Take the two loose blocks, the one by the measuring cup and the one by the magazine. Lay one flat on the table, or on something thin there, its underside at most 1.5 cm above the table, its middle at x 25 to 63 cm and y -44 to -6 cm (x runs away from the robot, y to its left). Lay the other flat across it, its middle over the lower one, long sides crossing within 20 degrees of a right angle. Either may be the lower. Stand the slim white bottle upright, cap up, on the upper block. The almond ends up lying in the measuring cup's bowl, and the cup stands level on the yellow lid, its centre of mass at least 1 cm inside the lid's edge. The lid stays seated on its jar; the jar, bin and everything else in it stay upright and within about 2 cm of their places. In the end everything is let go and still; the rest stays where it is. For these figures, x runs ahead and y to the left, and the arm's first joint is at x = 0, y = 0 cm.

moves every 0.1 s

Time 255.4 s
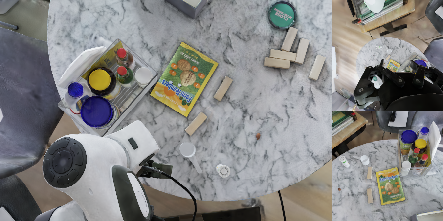C586 R492723232526596491405527516088e525644130

R505511504501502501460
R510522507501505502460
R516535511502507503460
R520543513502509504466
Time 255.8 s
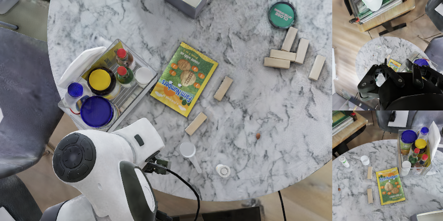C586 R494729234524597491405526519062e525644131

R521545513503510504476
R521545512503511504485
R520544511503511504494
R519543510503511505500
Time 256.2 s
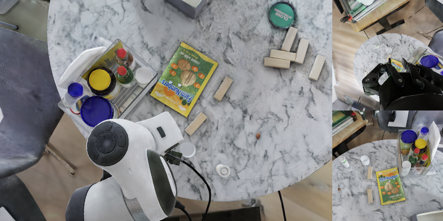C586 R500742239521597492407522528042e526644135

R519543511503511505500
R519544511503511505500
R519544511503511505500
R518544511503511505500
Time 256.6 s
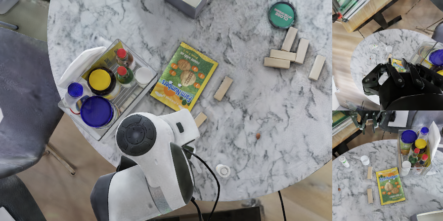C586 R506755243516598493409518537042e526644140

R518544511503512505500
R518543512503512505500
R518544512503511505500
R518544512503511505500
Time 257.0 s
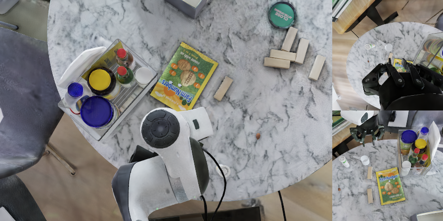C586 R512768247511599494412513546042e528646147

R519544512503511505500
R519544512503511505500
R519544513503512505500
R519543513502512505500
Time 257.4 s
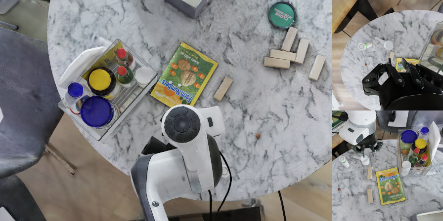C586 R518781251507600496416508554042e530648156

R517541512502511505500
R515537512502510504500
R512531510502509503500
R510525509502507503500
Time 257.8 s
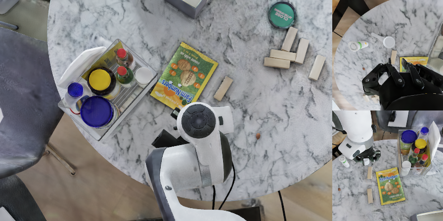C586 R523792254503600498421504561042e532652164

R508520509502506503500
R507515508502506502500
R506511507501505502500
R505508506501505502500
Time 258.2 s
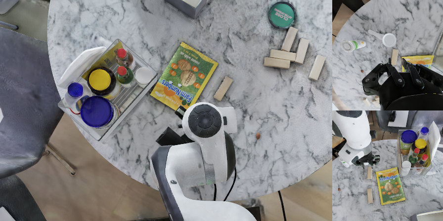C586 R525797255502600499423502563042e533654168

R504507506501504502500
R504508506501504502500
R504508506501504501500
R504508506501504501500
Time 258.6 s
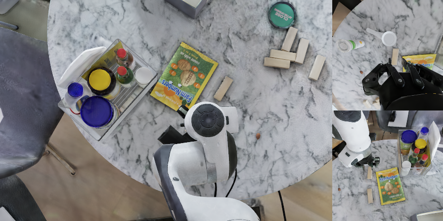C586 R525799256501600499424501565042e533655170

R504507506501504501500
R504505505500503501500
R503503504
R502501504
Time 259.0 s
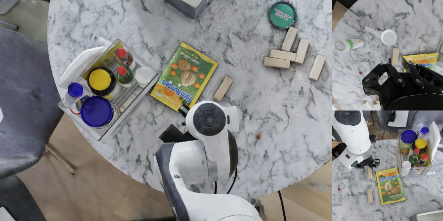C586 R526801257501600499425501566042e534656171

R502500503
R502500502
R502500501
hold
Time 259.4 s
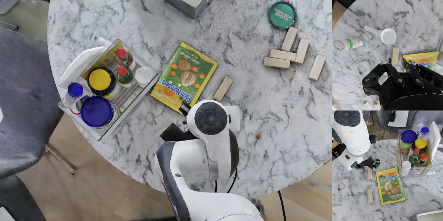C586 R527801257500600500425500567042e534656172

hold
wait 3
R498504499
R498509499
R498513499
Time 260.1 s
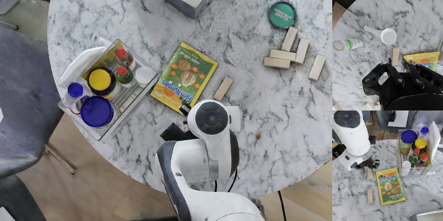C586 R527802257500600499426500567042e534657172

R497516500501501500500
R498516500
R499514501
R499510501
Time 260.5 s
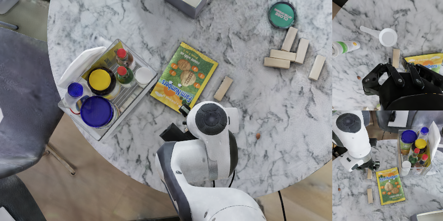C586 R526806257499600499427500568042e534658175

R500508501
R500507502
R500508502
R500508502
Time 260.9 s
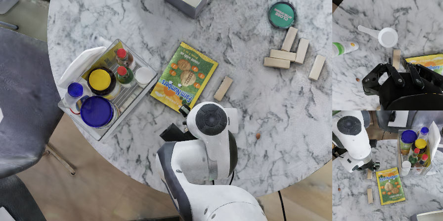C586 R526809257498600499427499569042e535659176

R500508501
R500507501
R500504502
R501502502
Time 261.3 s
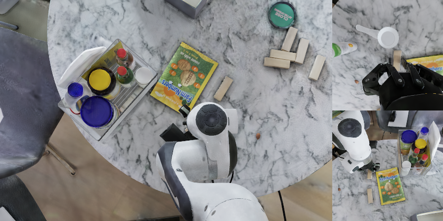C586 R526810256498600499428499569042e535660178

R501501502
hold
R500500501501498498500
hold
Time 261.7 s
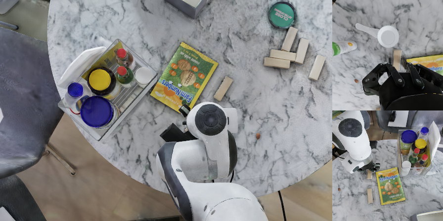C586 R526810257499600500427499568042e535660178

hold
hold
hold
hold
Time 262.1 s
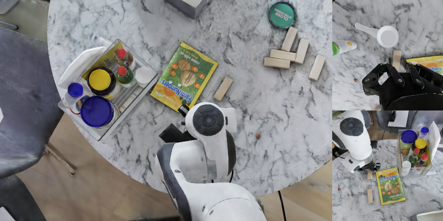C586 R526810257500600500426500568042e534661178

hold
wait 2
R500500499500500500460
R500500499500500500460
R500500499500500500462
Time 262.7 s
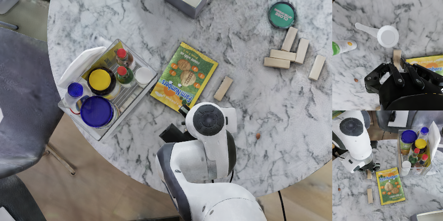C586 R526810257500600500426500568026e534660178

R500500499500500500472
R500500499500500500478
R500500499500500500478
R500500499500500500478
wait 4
R504488501
R508475503500502500490
R522472509500505500490
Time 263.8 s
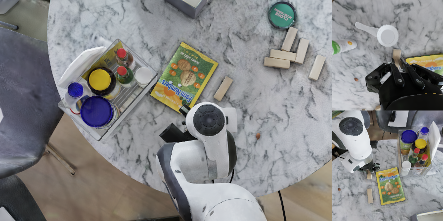C586 R527809258500600501427499568023e534660177

R534471514499508500490
R543474517498510501490
R534481514498508501490
R533486515498508502490
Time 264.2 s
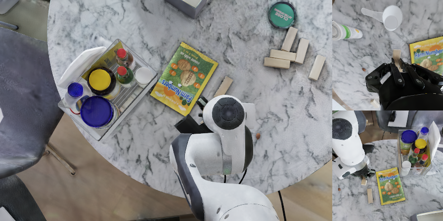C586 R538803262502600502433500574023e537659175

R533490516498507502490
R537492520498508502490
R531495518497507503490
R533499520497507503490
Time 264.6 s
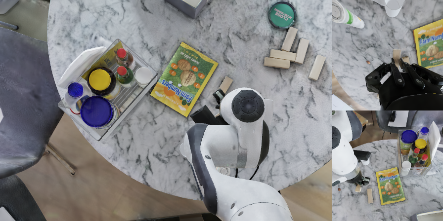C586 R549801266502600502440500580023e540659176

R534502522497507503490
R538503524498508503490
R531502521498506503490
R532504521498507504490
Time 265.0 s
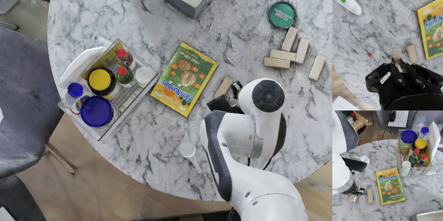C586 R560802271503600502447500585023e543663179

R531505521498507504490
R531506522498507504490
R522505518498504503490
R517508515498504503490
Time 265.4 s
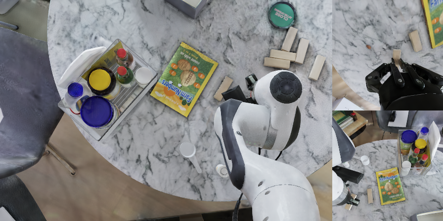C586 R569803276503600502453500588023e546666183

R513509513498503504490
R512509512498504504490
R510507510498503504490
R506508508498502503490
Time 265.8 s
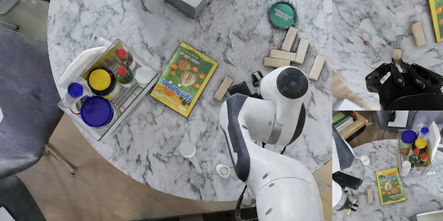C586 R573806278503600501455500590023e548669185

R502508506498501503490
R500509505498501503490
R500509505499501503490
R500506505499501503490
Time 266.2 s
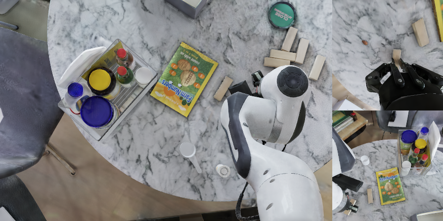C586 R574809278502600500456501590023e548671187

R500506506499501503490
R500506506500501503490
R500504506500501503490
R500503506500501503490
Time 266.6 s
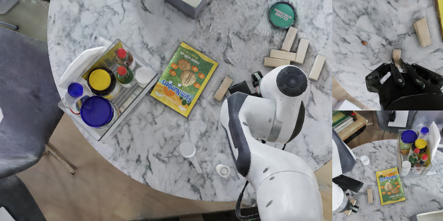C586 R574810278502600500456501590023e549672188

R500501507500501503490
R500501506500501503490
R499501506500501503490
R499501505500501503490
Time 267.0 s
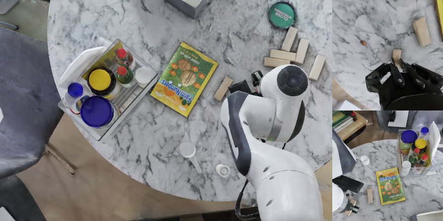C586 R574810278502600500457501590023e549672188

R500501504
R500500502
hold
hold
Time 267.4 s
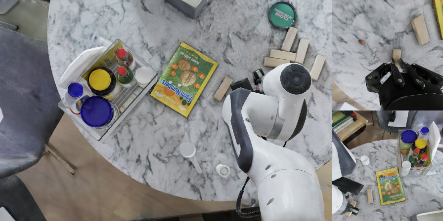C586 R574810279500600500457500590023e549673189

R498500499
R498500499
R498500499
hold
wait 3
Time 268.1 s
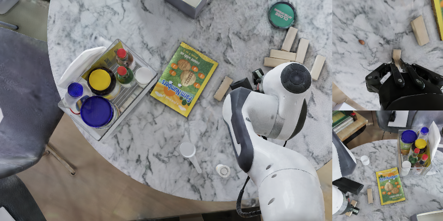C586 R574810279500600500456500590023e549673189

R499500499500500500525
R500500499500500500525
R500500499500500500525
R500500499500500500516
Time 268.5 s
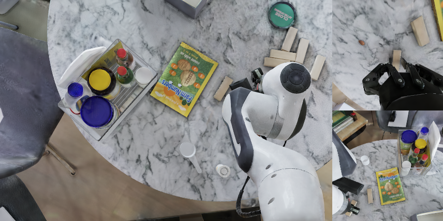C586 R573811279499600500456500590044e549673189

R501499500500500500507
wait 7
R498487501
R496476501500498500500
R485471502500491500500
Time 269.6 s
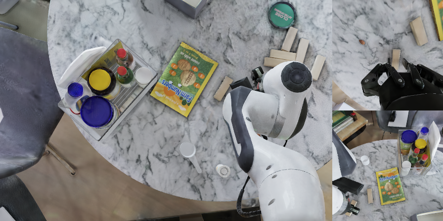C586 R573809280499600500455500589047e549673188

R474469502500484500500
R465475502500479499500
R460482501500476499500
R461489499500476498500
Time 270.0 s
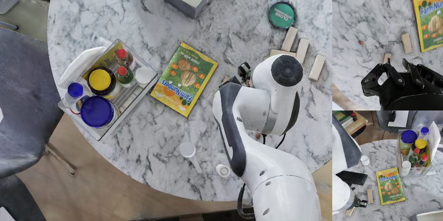C586 R562801283497600501438498579047e547669186

R465494497500477497500
R475497495499482497500
R481498495499485496500
R485498495500487496500
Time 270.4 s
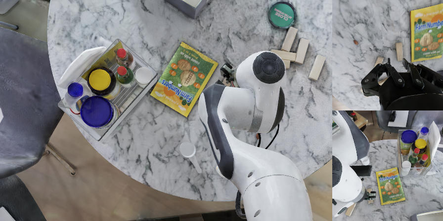C586 R553801284497600500425498566047e545669186

R487498495500489496500
R491498495500492497500
R492498495500493497500
R493498495500493497500
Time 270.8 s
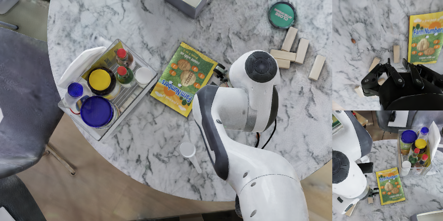C586 R549801284497600500420497560047e544669186

R493498495500493497500
R494498495500494497500
R494498495500494496500
R494498495500494496500
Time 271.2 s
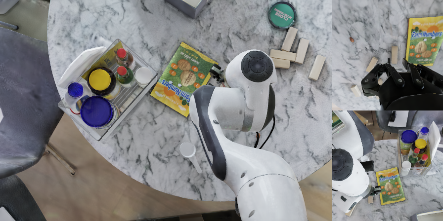C586 R547801285497600500417497556047e544669186

R496498495500496496500
R498498495500497497500
R501498495500498497500
R502498494500498497500
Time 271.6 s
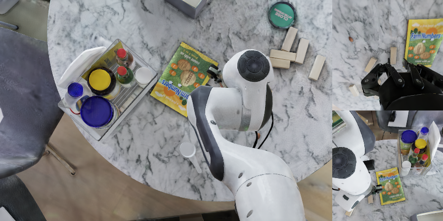C586 R546801285497600500416497554047e544669186

R502498494500499497500
R502498494500499497500
R502498495500499497500
R501498496
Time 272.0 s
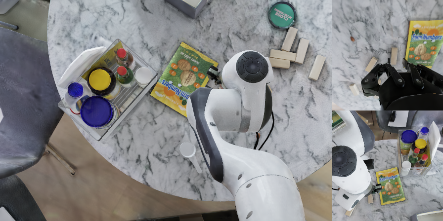C586 R546800284498600500415499552047e543668186

R501499498
hold
hold
R501501502
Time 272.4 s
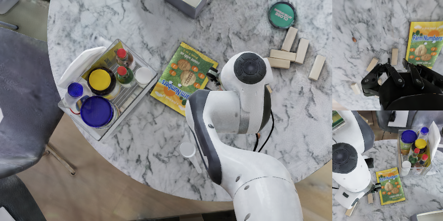C586 R546800283500600499415500552047e543668185

R500501502
R500501502
R500501502
R500501502
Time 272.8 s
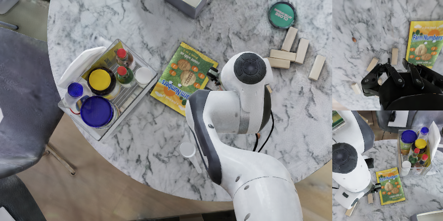C586 R547800283500600500415500553047e543668185

R500501502
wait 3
R500510500
R500517500
R500517501
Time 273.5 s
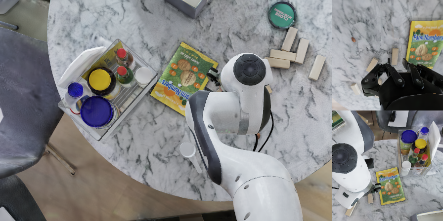C586 R547801283500600500415500553047e543668185

R500519502
R500518503
R500517503
R500513503
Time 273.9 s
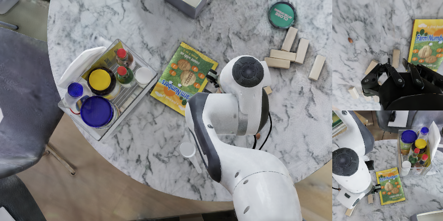C586 R547806282500600500415500553047e543670187

R500512504
R500511504
R500511504
R500511504
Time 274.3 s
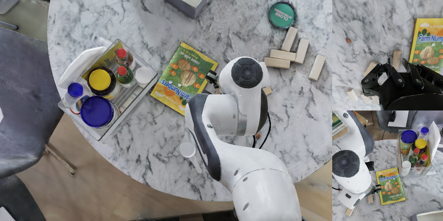C586 R546808282500600500415500553047e543671188

R501511505
R501509505
R501507505
R500505505
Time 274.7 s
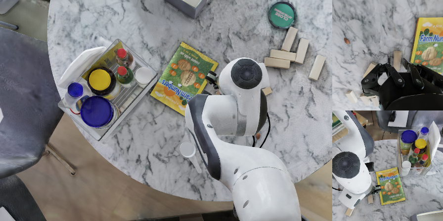C586 R547810282500600500415500553047e543672189

R500504506
R500503506
R500503505
R500502503
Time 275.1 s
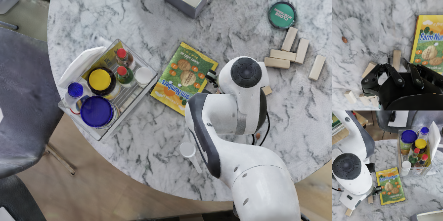C586 R547811283500600500415500553047e543673190

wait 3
R500499498
R500499498
R500499498
R500499498
R500499498
R500499498
R500499498
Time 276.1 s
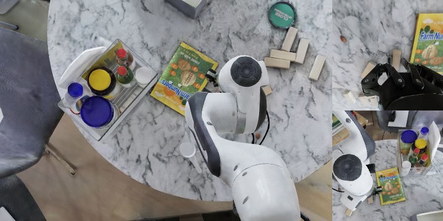C586 R547811284500600500415500553047e543673190

R500499498499501500460
R500499498499501500460
R500499499500500500460
R500498500500500500466
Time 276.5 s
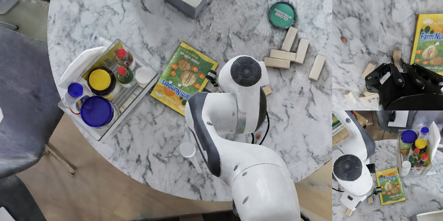C586 R547811284500600500415500553024e543673190

R500498500500500500475
R500498500500500500478
R500498500500500500478
R500498500500500500478
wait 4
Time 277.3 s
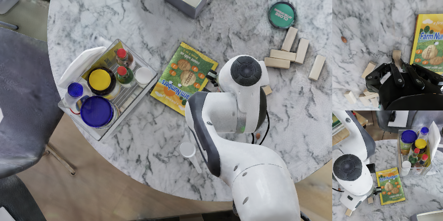C586 R547811284500600500415500553023e543673190

R501489499
R501478499500498500490
R505472498500490500490
R509469497500482500490
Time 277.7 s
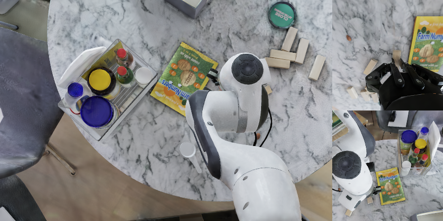C586 R547805284501600500413501550023e543671188

R515474496500476501490
R521479494500473501490
R526487492500471502490
R528492491500471502490
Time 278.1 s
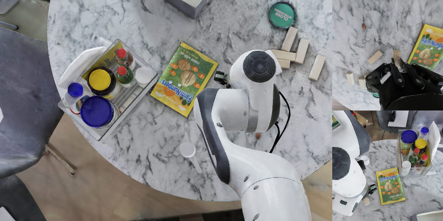C586 R553798284501600499404501527023e546668185

R529497491500470502490
R528499491500470502490
R527501492500470502490
R526503493501470502490
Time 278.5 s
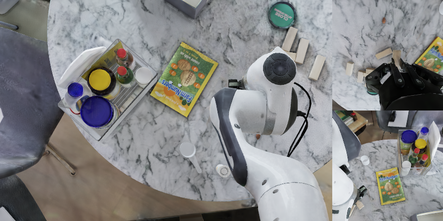C586 R563797282501600499400501499023e550667183

R526506494501470502490
R526509494501470502490
R517509497501478502490
R513514499501480502490
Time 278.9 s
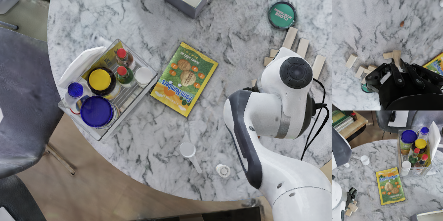C586 R571798279502600499403501474023e554668182

R509517500501481502490
R507518502501481502490
R505516504502486502490
R503515506502491503490
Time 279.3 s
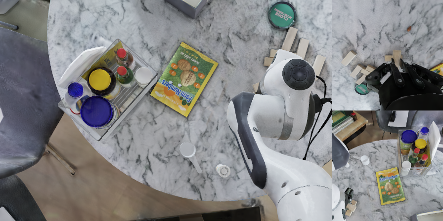C586 R573801277502600497408500460023e556669182

R502515508503494503490
R501515509504496502490
R501516510504497502490
R501516511504497502490
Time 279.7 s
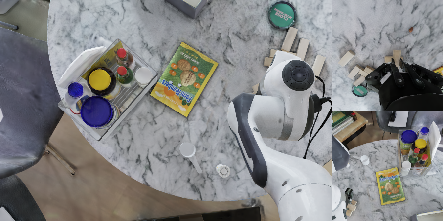C586 R573803277502600496409500458023e557670183

R501516510504498502490
R501513511504498502490
R502511511504498502490
R502508511504498502490
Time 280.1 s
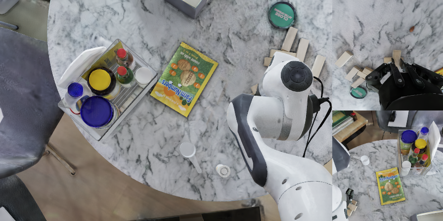C586 R573805277501600496409500458023e558671184

R502507511504498502490
R502507511504498502490
R502507511504498502490
R502507509503498502490
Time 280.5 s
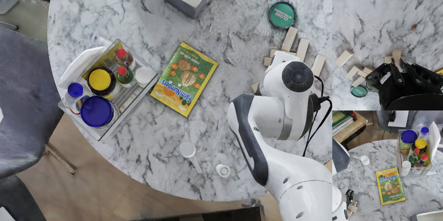C586 R574806278501600498410500457023e558672184

R501505506
R500503503
R499500502
hold
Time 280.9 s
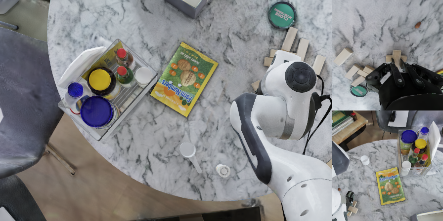C586 R574807280499600500410499456023e560673184

hold
hold
hold
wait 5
R500499498500501499538
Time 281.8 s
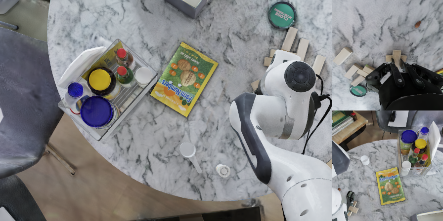C586 R574807280499600500410499456023e560673184

R500499498500501499538
R500499498500501499537
R500499498500501500528
R500499498500501500519
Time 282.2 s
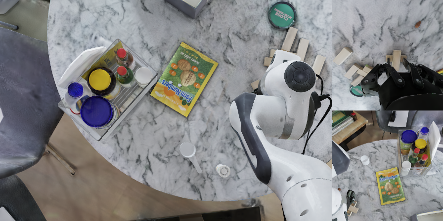C586 R574807280499600500410499456054e560673184

R500499498500501500510
hold
hold
hold
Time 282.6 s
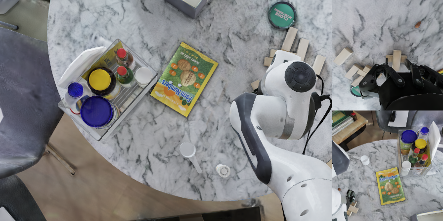C586 R574807280500600500410500456061e560673184

hold
hold
hold
hold
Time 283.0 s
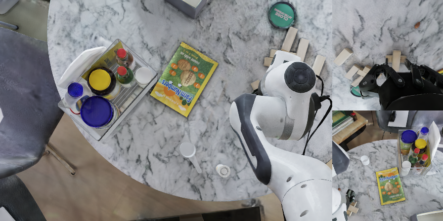C586 R574807279500600500410500457061e560673184

hold
R499486499
R498472499500501500500
R491456485500504500500
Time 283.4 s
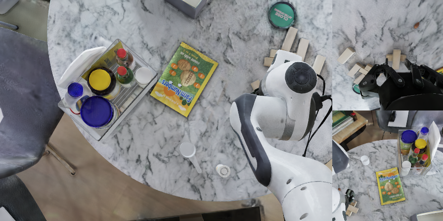C586 R574804280500600501410501457061e559670182

R482445469499508501500
R476451455498509501500
R474461448497508501500
R474472445497508501500
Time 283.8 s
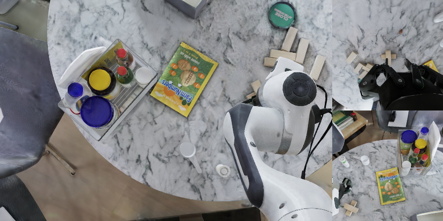C586 R568790271501600502406501465061e552660173

R481483455497506501500
R481488457498506501500
R480490458499506501500
R478490457500506501500
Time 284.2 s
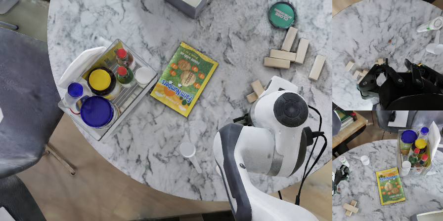C586 R563787259500600499404500471061e546653164

R482491465501505501500
R481491464501505501500
R480492463501506500500
R478493459501506500500
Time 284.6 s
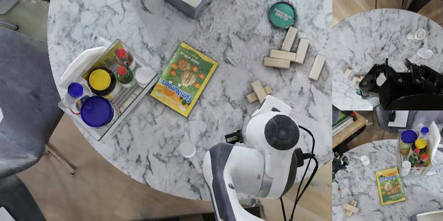C586 R557786247500600499403499477061e540649156

R482493467501505500500
R481493466501505500500
R481493467501505500500
R480494468501505500500
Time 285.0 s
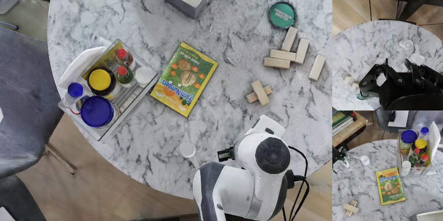C586 R552785236499600499401499483061e534646148

R484495478501503499500
R484494482501503499500
R485495485
R485495487501502500500
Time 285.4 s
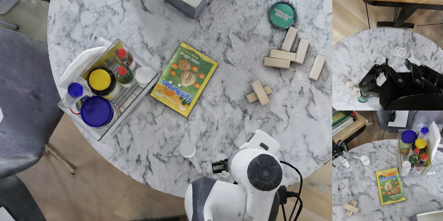C586 R549785229500600498401500487061e530644141

R488496491
R489495494
R489496496502501500500
R489496497
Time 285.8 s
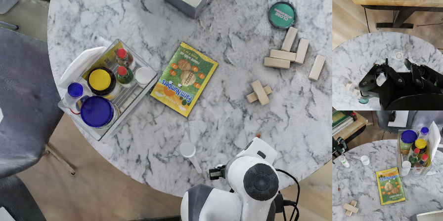C586 R547785225500600499401500489061e527644138

R489496497
R490496499
R490496500501500500500
R490496500
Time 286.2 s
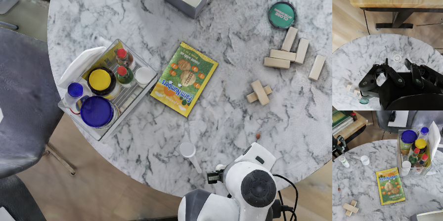C586 R546785223500600499400500490061e526644135

R490496502
R491496504
R492496506
R492496507
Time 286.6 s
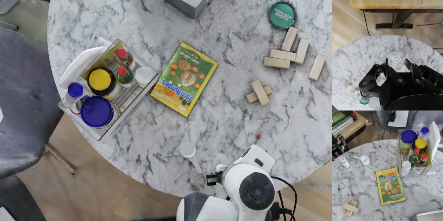C586 R546785222500600499400500491061e525644134

R493497507
R494497506
R496497506
R498498505
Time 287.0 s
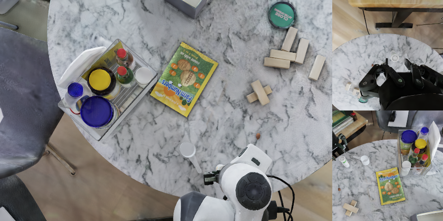C586 R544784223500600500401500490061e525644134

R500499504
hold
hold
hold
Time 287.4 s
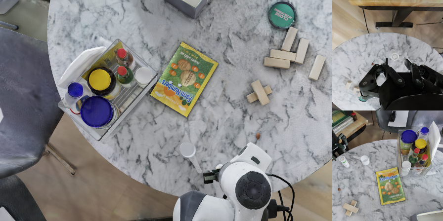C586 R544784223500600501401501490061e525644134

hold
hold
hold
hold
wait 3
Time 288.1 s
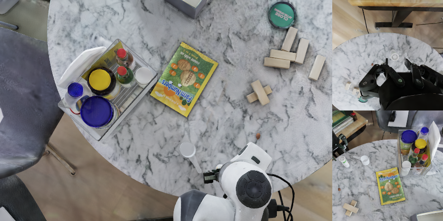C586 R544784223500600500400500490061e525644134

hold
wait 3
R500508499
R500517498
R500523498
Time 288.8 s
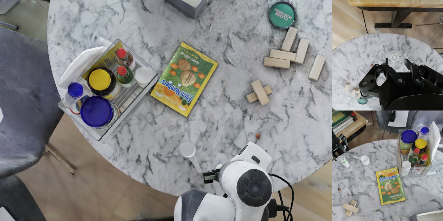C586 R543786223499600499400499490061e526644136

R501526499
R502522500
R502519500
R502516500
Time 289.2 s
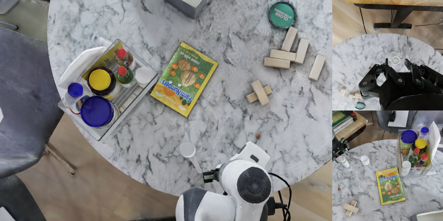C586 R544791223498600498401498490061e529644142

R501514501
R501513501
R501513500
R501511500
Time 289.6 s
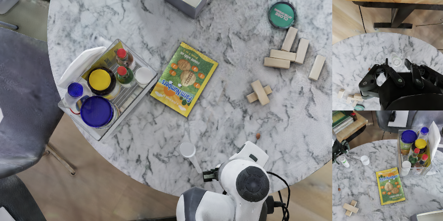C586 R544795223498600498401498489061e531645145

R501510500
R500509500
R500507500
R500505500
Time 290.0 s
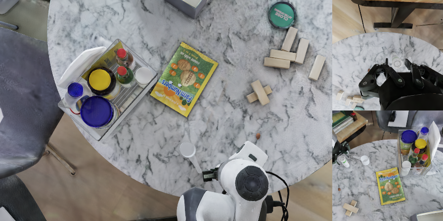C586 R544797223498600498401498489061e532645147

R500503500
R501502500
hold
R500501498
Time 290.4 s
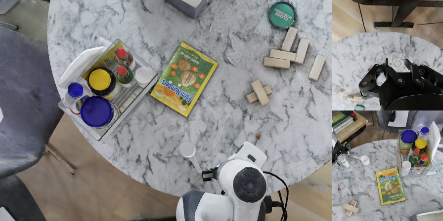C586 R544797223499600500401499490061e533646147

hold
hold
hold
hold
hold
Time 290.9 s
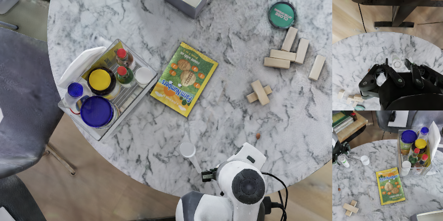C586 R544797223500600500401500490061e532646147

R501499500500500500460
R501499500500500500460
R501499500500500500460
R500499500500500500460
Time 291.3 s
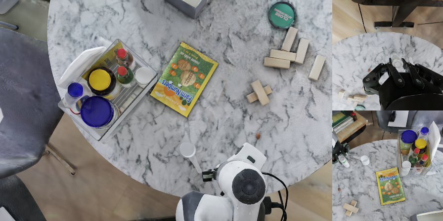C586 R544797223500600500400500490036e532646147

R500499500500500500462
R500499500500500500467
R500499500500500500467
R500499500500500500467
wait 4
R500487501
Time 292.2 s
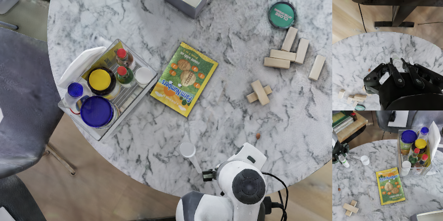C586 R544797223500600500400500490033e532645146

R501474502
R508461515499504500490
R513451528499507501490
R518458539499508501490
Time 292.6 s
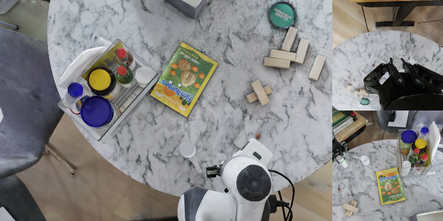C586 R547787227502600501400502494033e529644141

R520469543499509502490
R521482544498508502490
R516495531498506502490
R516503534497506503490
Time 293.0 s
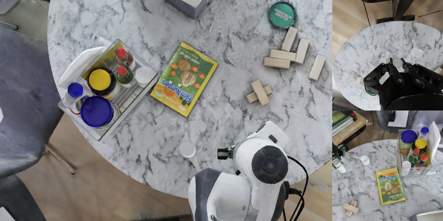C586 R553779238502600503400502501033e531645143

R517507537497507503490
R520506544497507503490
R516507535497505503490
R517509537497506503490
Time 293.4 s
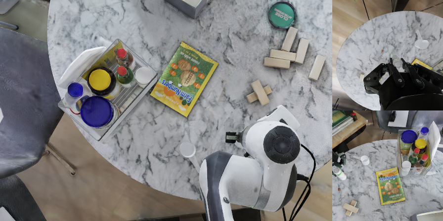C586 R558778248501600503400501507033e536646150

R519510539496507502490
R522510545496507502490
R517510536497505502490
R517513538497506502490
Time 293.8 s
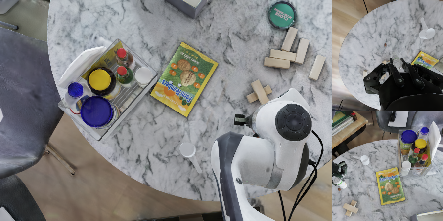C586 R563777258501600502401501512033e542649157

R518515539497507502490
R521515544497507502490
R516515535497505502490
R515518535497505502490
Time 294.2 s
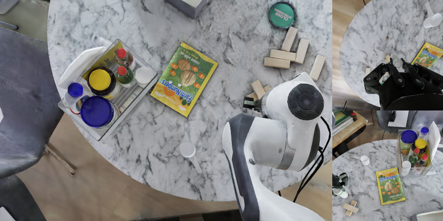C586 R569778268501600503402500518033e548653164

R514520532496505501490
R513519531496505501490
R511522528496505501490
R509524523497504501490
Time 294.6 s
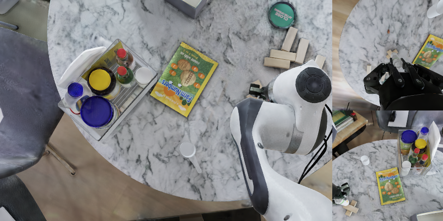C586 R572780275500600502403500523033e551658170

R507525519497503501490
R504522513497502500490
R502522509497502500490
R501521506497501500490
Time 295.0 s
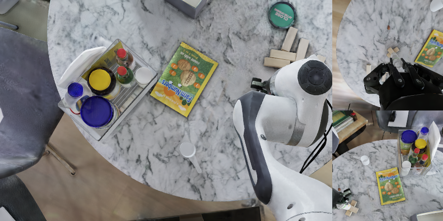C586 R574783278500600502403499525033e553661174

R500522504497501500490
R501521503
R501521503
R501521504
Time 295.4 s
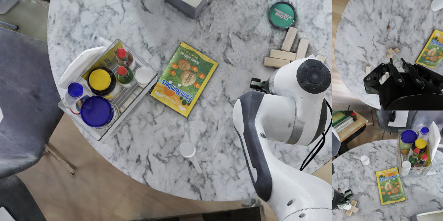C586 R574786278499600501403499525033e554662175

R501519504
R501517505
R501515505
R501514505
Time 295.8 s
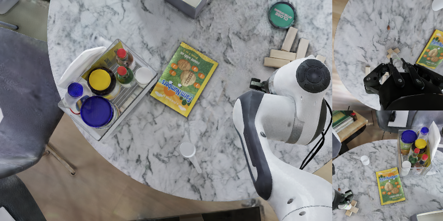C586 R574787278499600501403499525033e554662176

R501514505
R501514505
R500513504
R500510504
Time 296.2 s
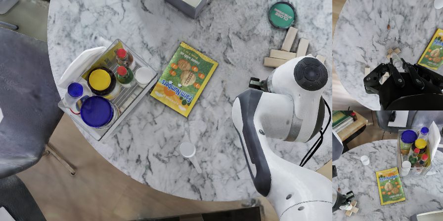C586 R574790279500600500403500525033e555664177

R500505503
hold
hold
R500500498
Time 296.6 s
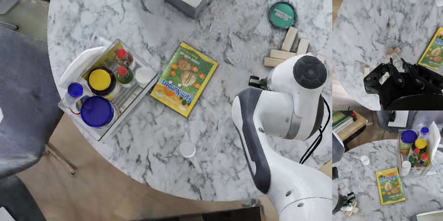C586 R574790280500600500403500525033e555665178

R500500498
R500500498
R500500498
R500500498
R500500498
R500500498
R500500498
R500500498500500500523
R500500498500500500523
R500500498500500500523
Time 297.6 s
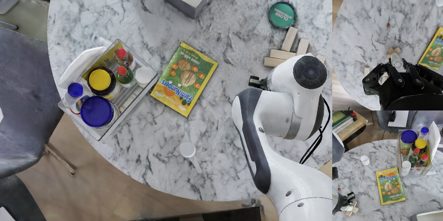C586 R574790280500600500403500525045e555665178

R500500498500500500515
R499499499500499500507
hold
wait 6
R500484500
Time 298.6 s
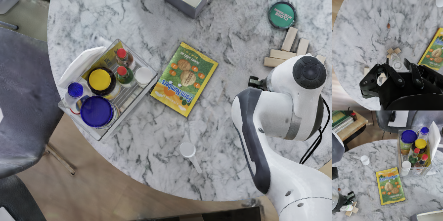C586 R574790279500600500403500525056e555664178

R500470500
R500456483500501500500
R499448465499502501500
R497459449499503502500
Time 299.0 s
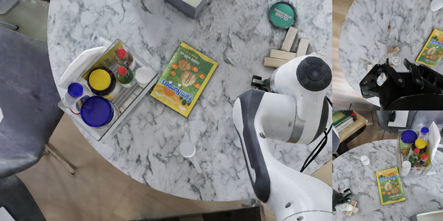C586 R574780277501600501403501525056e552660173

R496474440498503502500
R494488436498503502500
R493495449499503502500
R493507456500503502500
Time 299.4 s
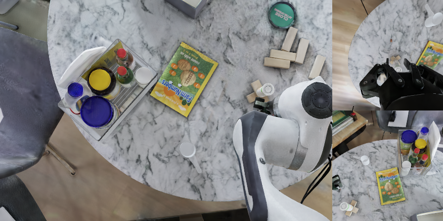C586 R574776262501600499404502528056e547652162

R494517461501503502500
R495526461501503502500
R497521470502502502500
R498526477502503502500
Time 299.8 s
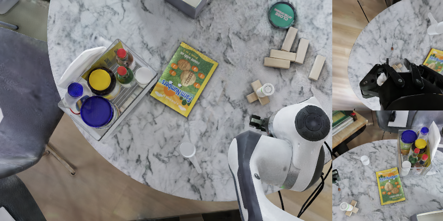C586 R573784252501600498404501530056e546651159

R499527484502503501500
R500529488502503501500
R500522494501503501500
R501522498501503501500
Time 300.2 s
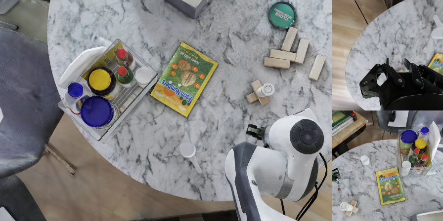C586 R572791247500600499405500530056e547651160

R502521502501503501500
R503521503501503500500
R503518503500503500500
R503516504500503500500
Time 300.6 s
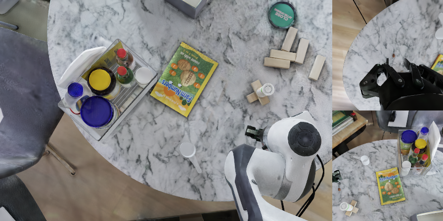C586 R572796246500600499405500531056e548652162

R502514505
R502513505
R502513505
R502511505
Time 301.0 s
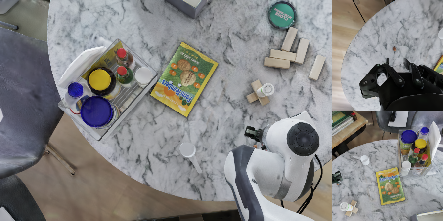C586 R572799246500600499405500531056e550654164

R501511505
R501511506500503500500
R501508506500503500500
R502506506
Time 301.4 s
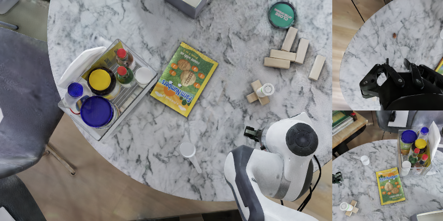C586 R572801246499600499405500532056e551654165

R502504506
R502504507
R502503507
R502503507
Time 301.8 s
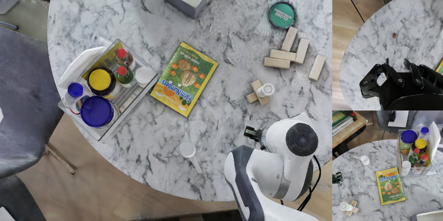C586 R572801246499600499405500533056e551655165

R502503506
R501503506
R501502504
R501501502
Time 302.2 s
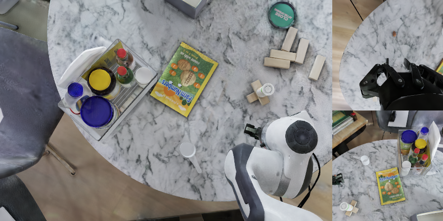C586 R573802247499600499406500534056e551655166

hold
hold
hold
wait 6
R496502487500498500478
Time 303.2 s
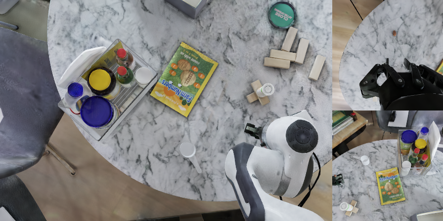C586 R573802248499600499406500534055e551655167

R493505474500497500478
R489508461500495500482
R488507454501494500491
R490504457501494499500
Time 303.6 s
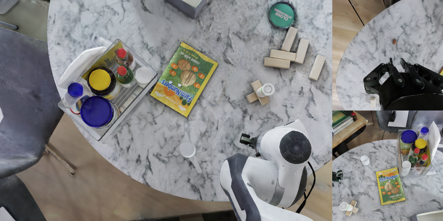C586 R569806240499600499405499531034e550655165

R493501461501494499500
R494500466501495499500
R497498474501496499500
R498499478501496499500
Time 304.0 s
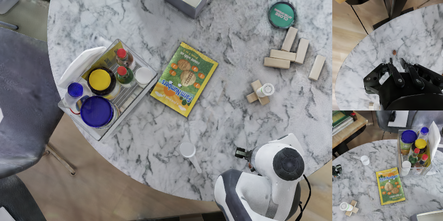C586 R567808231499600499404500528034e549653163

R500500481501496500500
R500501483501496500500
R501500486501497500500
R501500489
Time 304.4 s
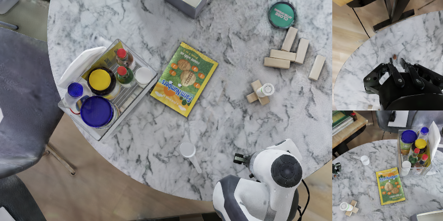C586 R566809228499600498403500526034e549653162

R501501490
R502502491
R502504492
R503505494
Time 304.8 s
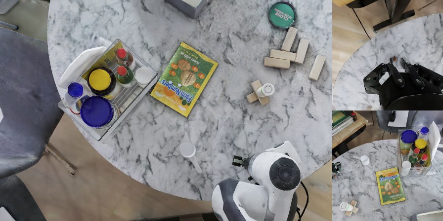C586 R566810227499600499403500525034e549653162

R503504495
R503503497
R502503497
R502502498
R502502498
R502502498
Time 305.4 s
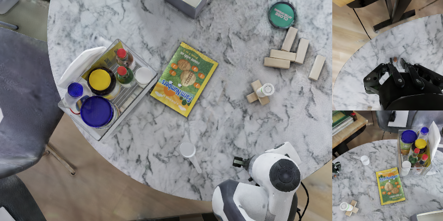C586 R566811226500600499403500525034e549653162

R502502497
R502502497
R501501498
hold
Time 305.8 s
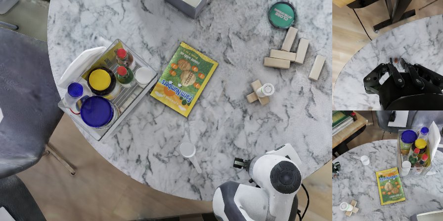C586 R567811225500600499403500525034e550653162

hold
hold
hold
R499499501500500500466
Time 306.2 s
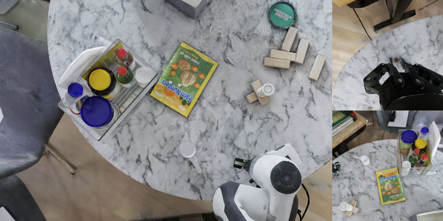C586 R567811225500600499403500524033e550653162

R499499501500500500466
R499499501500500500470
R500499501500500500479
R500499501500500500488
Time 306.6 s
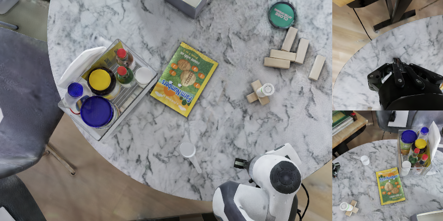C586 R566811225499600499403500524011e549653162

R500500500500500500490
R501500500500500500490
R501500500500500500490
hold
R500500500
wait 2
R499486501500499500490
R499473501500498500490
R489456503500490500490
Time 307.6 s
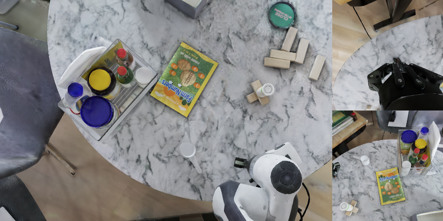C586 R566809227499600500402499522011e548652160

R479444503499483499490
R467447503499480499490
R459456503499480499490
R458468501499483499490
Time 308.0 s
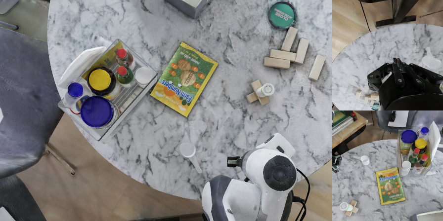C586 R558796231500600501400500502011e539647152

R455480500499483500490
R452487501499483501490
R454491502498483501490
R452494504498483501490
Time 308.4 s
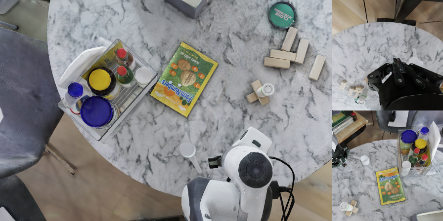C586 R545793233500600501401501484011e534646149

R451496506498483501490
R453496508499484501490
R454499509498483501490
R458501509498484500490
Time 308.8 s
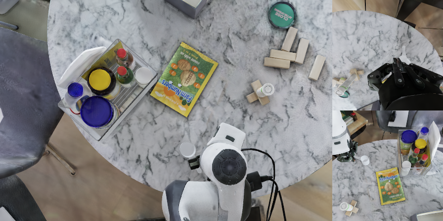C586 R532792235500600502406501467011e532646149

R463504509498486500490
R468507508498488501490
R473509508498491501490
R478510507498492501490
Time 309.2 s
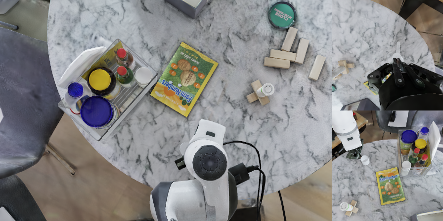C586 R524793236501600501411501455011e532647152

R483508507498494501490
R486509506499496501490
R488509506
R489510505
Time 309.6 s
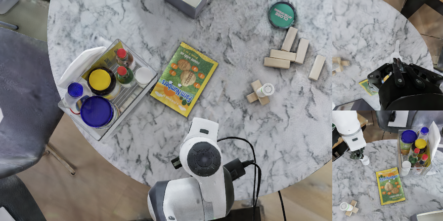C586 R522795237501600500413501450011e533648155

R489510505500499501490
R490510505
R492510505
R493508505
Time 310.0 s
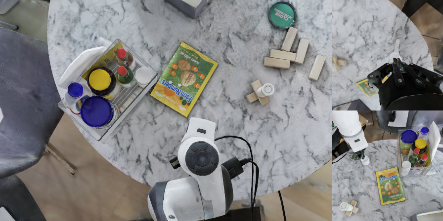C586 R520798237500600500414500449011e534649157

R494505504
R494503504
R495502504
R495501504
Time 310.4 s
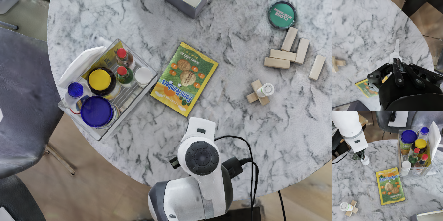C586 R520799237500600500414500449011e535649158

R495502504
R495502504
R497502503
R499501501
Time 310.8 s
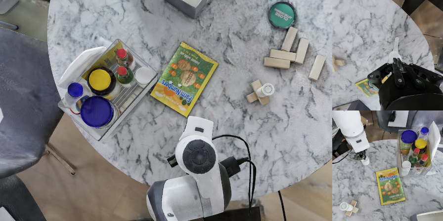C586 R519799238500600500413500450011e534649159

hold
hold
hold
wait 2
R500499500500500500540
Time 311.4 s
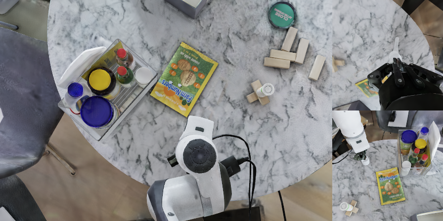C586 R519799238500600500413500450011e535650159

R500499500500500500540
R500499500500500500540
R500499500500500500540
R500499500500500500536
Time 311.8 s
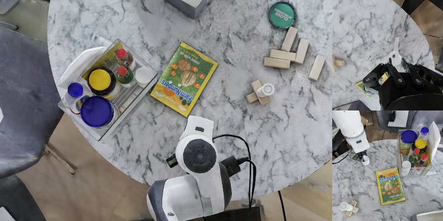C586 R519799238500600500413500450043e535650159

R500499500500500500527
R500499500500500500519
R500500499500500500510
hold
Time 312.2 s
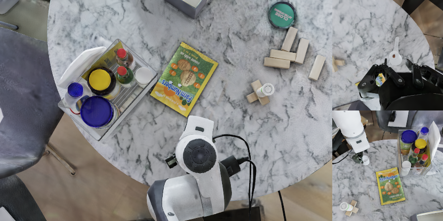C586 R519799238500600500413500450067e535650159

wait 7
R500505499
R501509499
R501512498
R501512499
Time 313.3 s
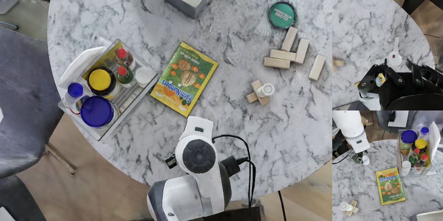C586 R519800238500600500413500450067e535650160

R501513500
R501513500
R501513501
R500513501
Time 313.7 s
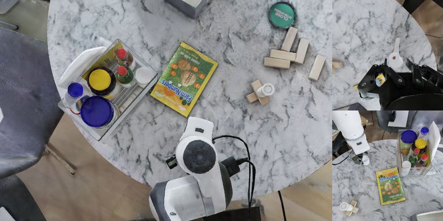C586 R519803237500600500413500450067e536651162

R500512501
R500510501
R500507502
R500505502
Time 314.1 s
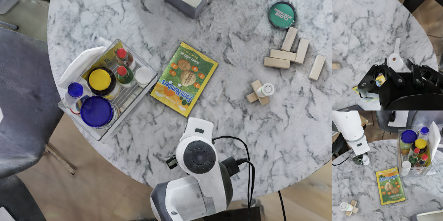C586 R519804237499600500413499450067e537652164

R500504503
R500504503
R500504503
R500503502
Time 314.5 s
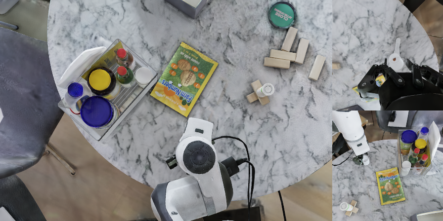C586 R519805237500600500413500450067e537652164

R500502502
R500501502
R500500502
hold
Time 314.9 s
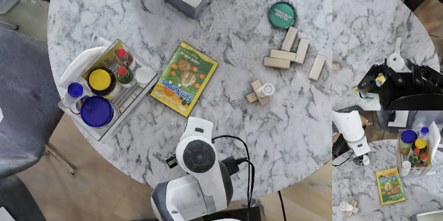C586 R519805238500600500413500450067e537652165

hold
hold
hold
hold
R500500499499500500460
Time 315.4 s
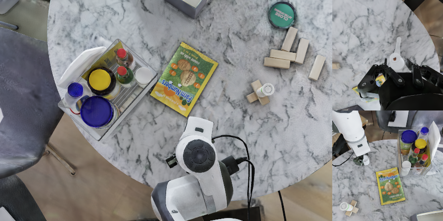C586 R519805238500600500413500450065e537652165

R500500499499500500460
R500500499499500500460
R500500499499500500460
R500500499499500500460
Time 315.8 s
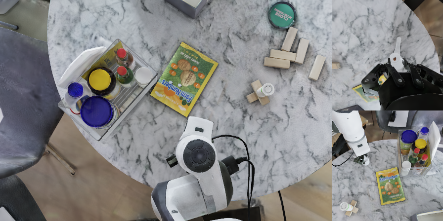C586 R519805238500600500413500450046e537652165

R500500499499500500460
R500500499499500500460
hold
hold
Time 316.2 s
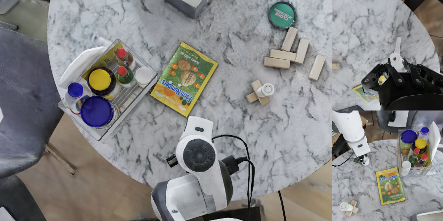C586 R519805238500600500413500450046e537652165

hold
hold
R499486499
R499472499
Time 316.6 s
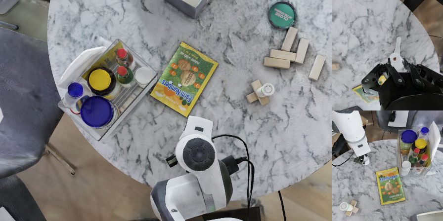C586 R519805238499600499413499451046e536652164

R499450501
R502430503
R501417505502498498490
R499412506503498497490
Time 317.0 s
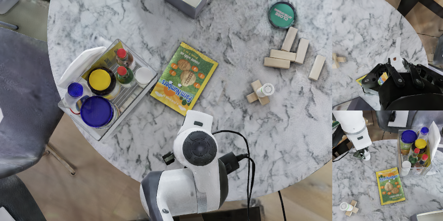C586 R516788240497600497413496451046e531647153

R492414509503498497490
R485418512503499497490
R474428520
R466436527
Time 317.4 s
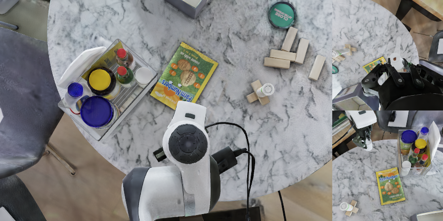C586 R510765245500600499414500450046e524645140

R463453530
R464467531
R467478532
R477489526
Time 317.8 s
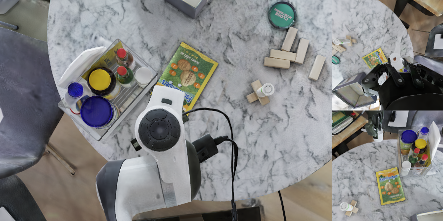C586 R498753252500600500414500450046e524645142

R476495528
R474498531
R468499535
R473499529
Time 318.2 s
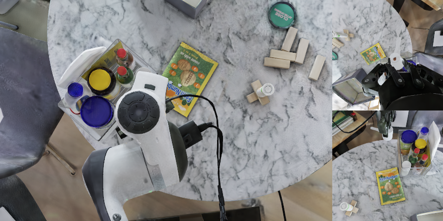C586 R490752259500600500414500450046e526647150

R472501531
R471502533
R467502536
R473502530
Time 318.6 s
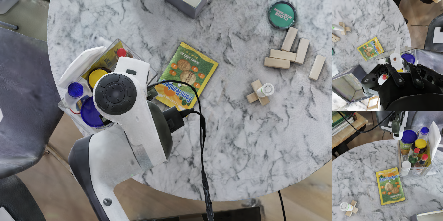C586 R481752266500600500414500450046e528650161

R471504531
R470505533
R466505537
R473505531
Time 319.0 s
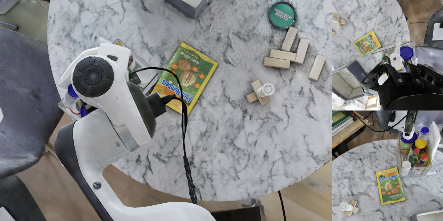C586 R472752273500600500414500450046e528656171

R473509532
R475511532
R476511532
R479514529
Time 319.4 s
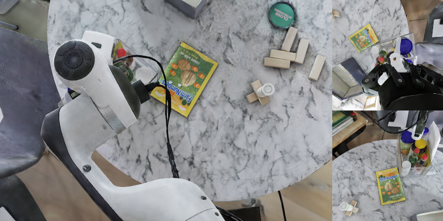C586 R463755280499600499414499450046e526662180

R484515525
R489515521
R494511516
R498509513
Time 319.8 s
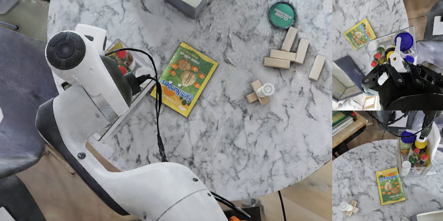C586 R459759283499600498414498450046e524668185

R501508510
R502508508
R503509507
R503507507
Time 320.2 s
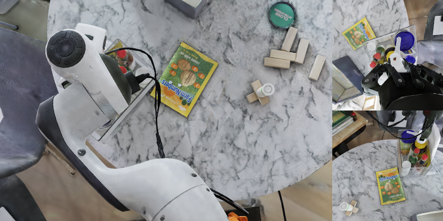C586 R459762284499600498413498450046e524669186

R502508508
R502508508
R502507508
R502505508
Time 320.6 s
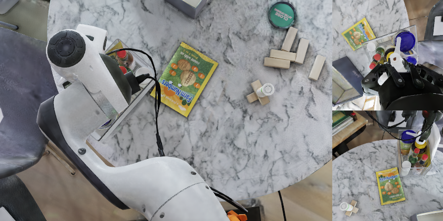C586 R459763283499600497413498450046e524670187

R502503509503501499490
R502502509503501499490
R501501509503500499490
R501501509503500499490
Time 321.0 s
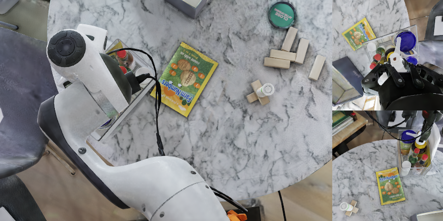C586 R459763284500600497413499450046e524670187

R500501508
R500502505
R500501503
hold
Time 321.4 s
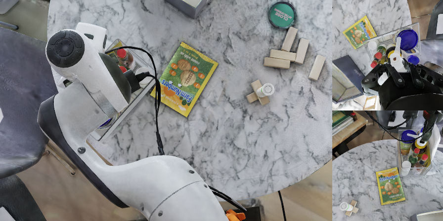C586 R459764286500600499413500450046e523670187

hold
hold
hold
R500500499500500500515
R500500499500500500515
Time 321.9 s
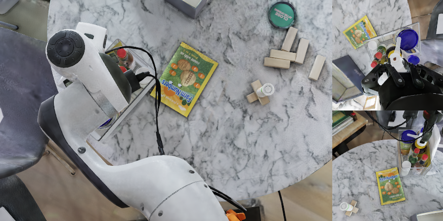C586 R459764286500600499413500450049e523670187

R500500499500500500515
R500500499500500500508
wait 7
R500489499
R500477499
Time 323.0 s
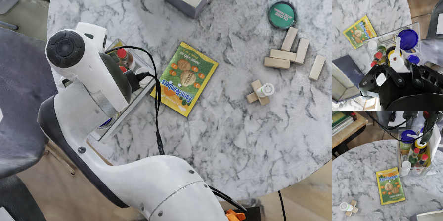C586 R459763286500600500413500450061e523670187

R500460499
R501446498
R502446495
R502451493
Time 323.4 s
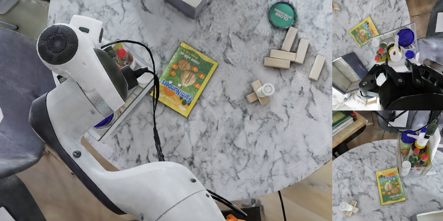C586 R459751288501600502413502451061e523668185

R501468492497499501500
R501483492497499501500
R501493492496499501500
R501497492496498501500
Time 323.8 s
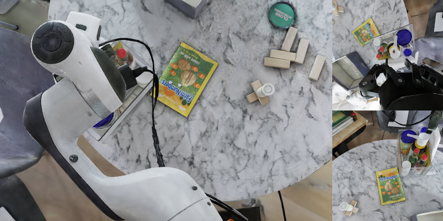C586 R459746288501600503413502451061e523667184

R501497492496498501500
R501497493496498501500
R501496494497499501500
R501496497
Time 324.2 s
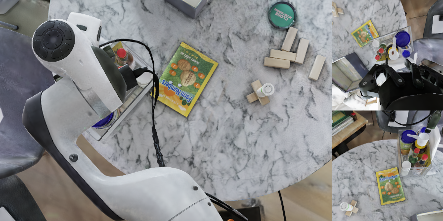C586 R459746286500600500413500451061e523667184

R501497499
R501499500
hold
hold
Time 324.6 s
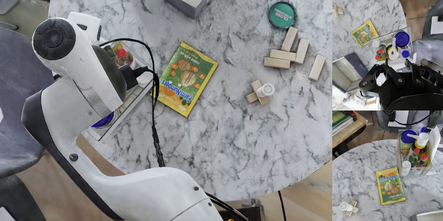C586 R459745286500600500413500450061e523667184

hold
hold
hold
hold
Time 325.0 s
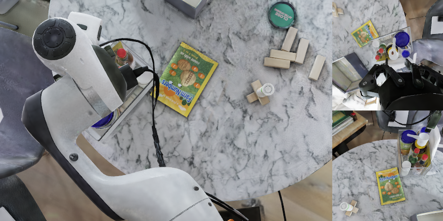C586 R459745286500600500413500450061e523667184

hold
hold
hold
hold
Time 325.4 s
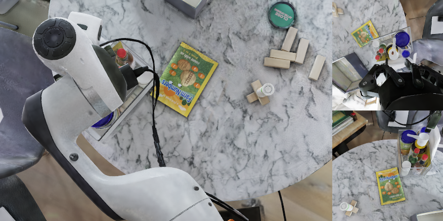C586 R459745286500600500413500450061e523667184

hold
hold
hold
hold
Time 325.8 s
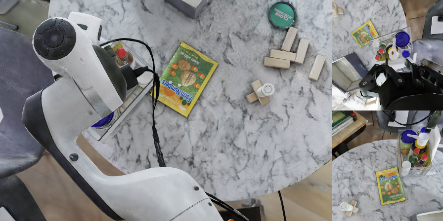C586 R459745286500600500413500450061e523667184

done
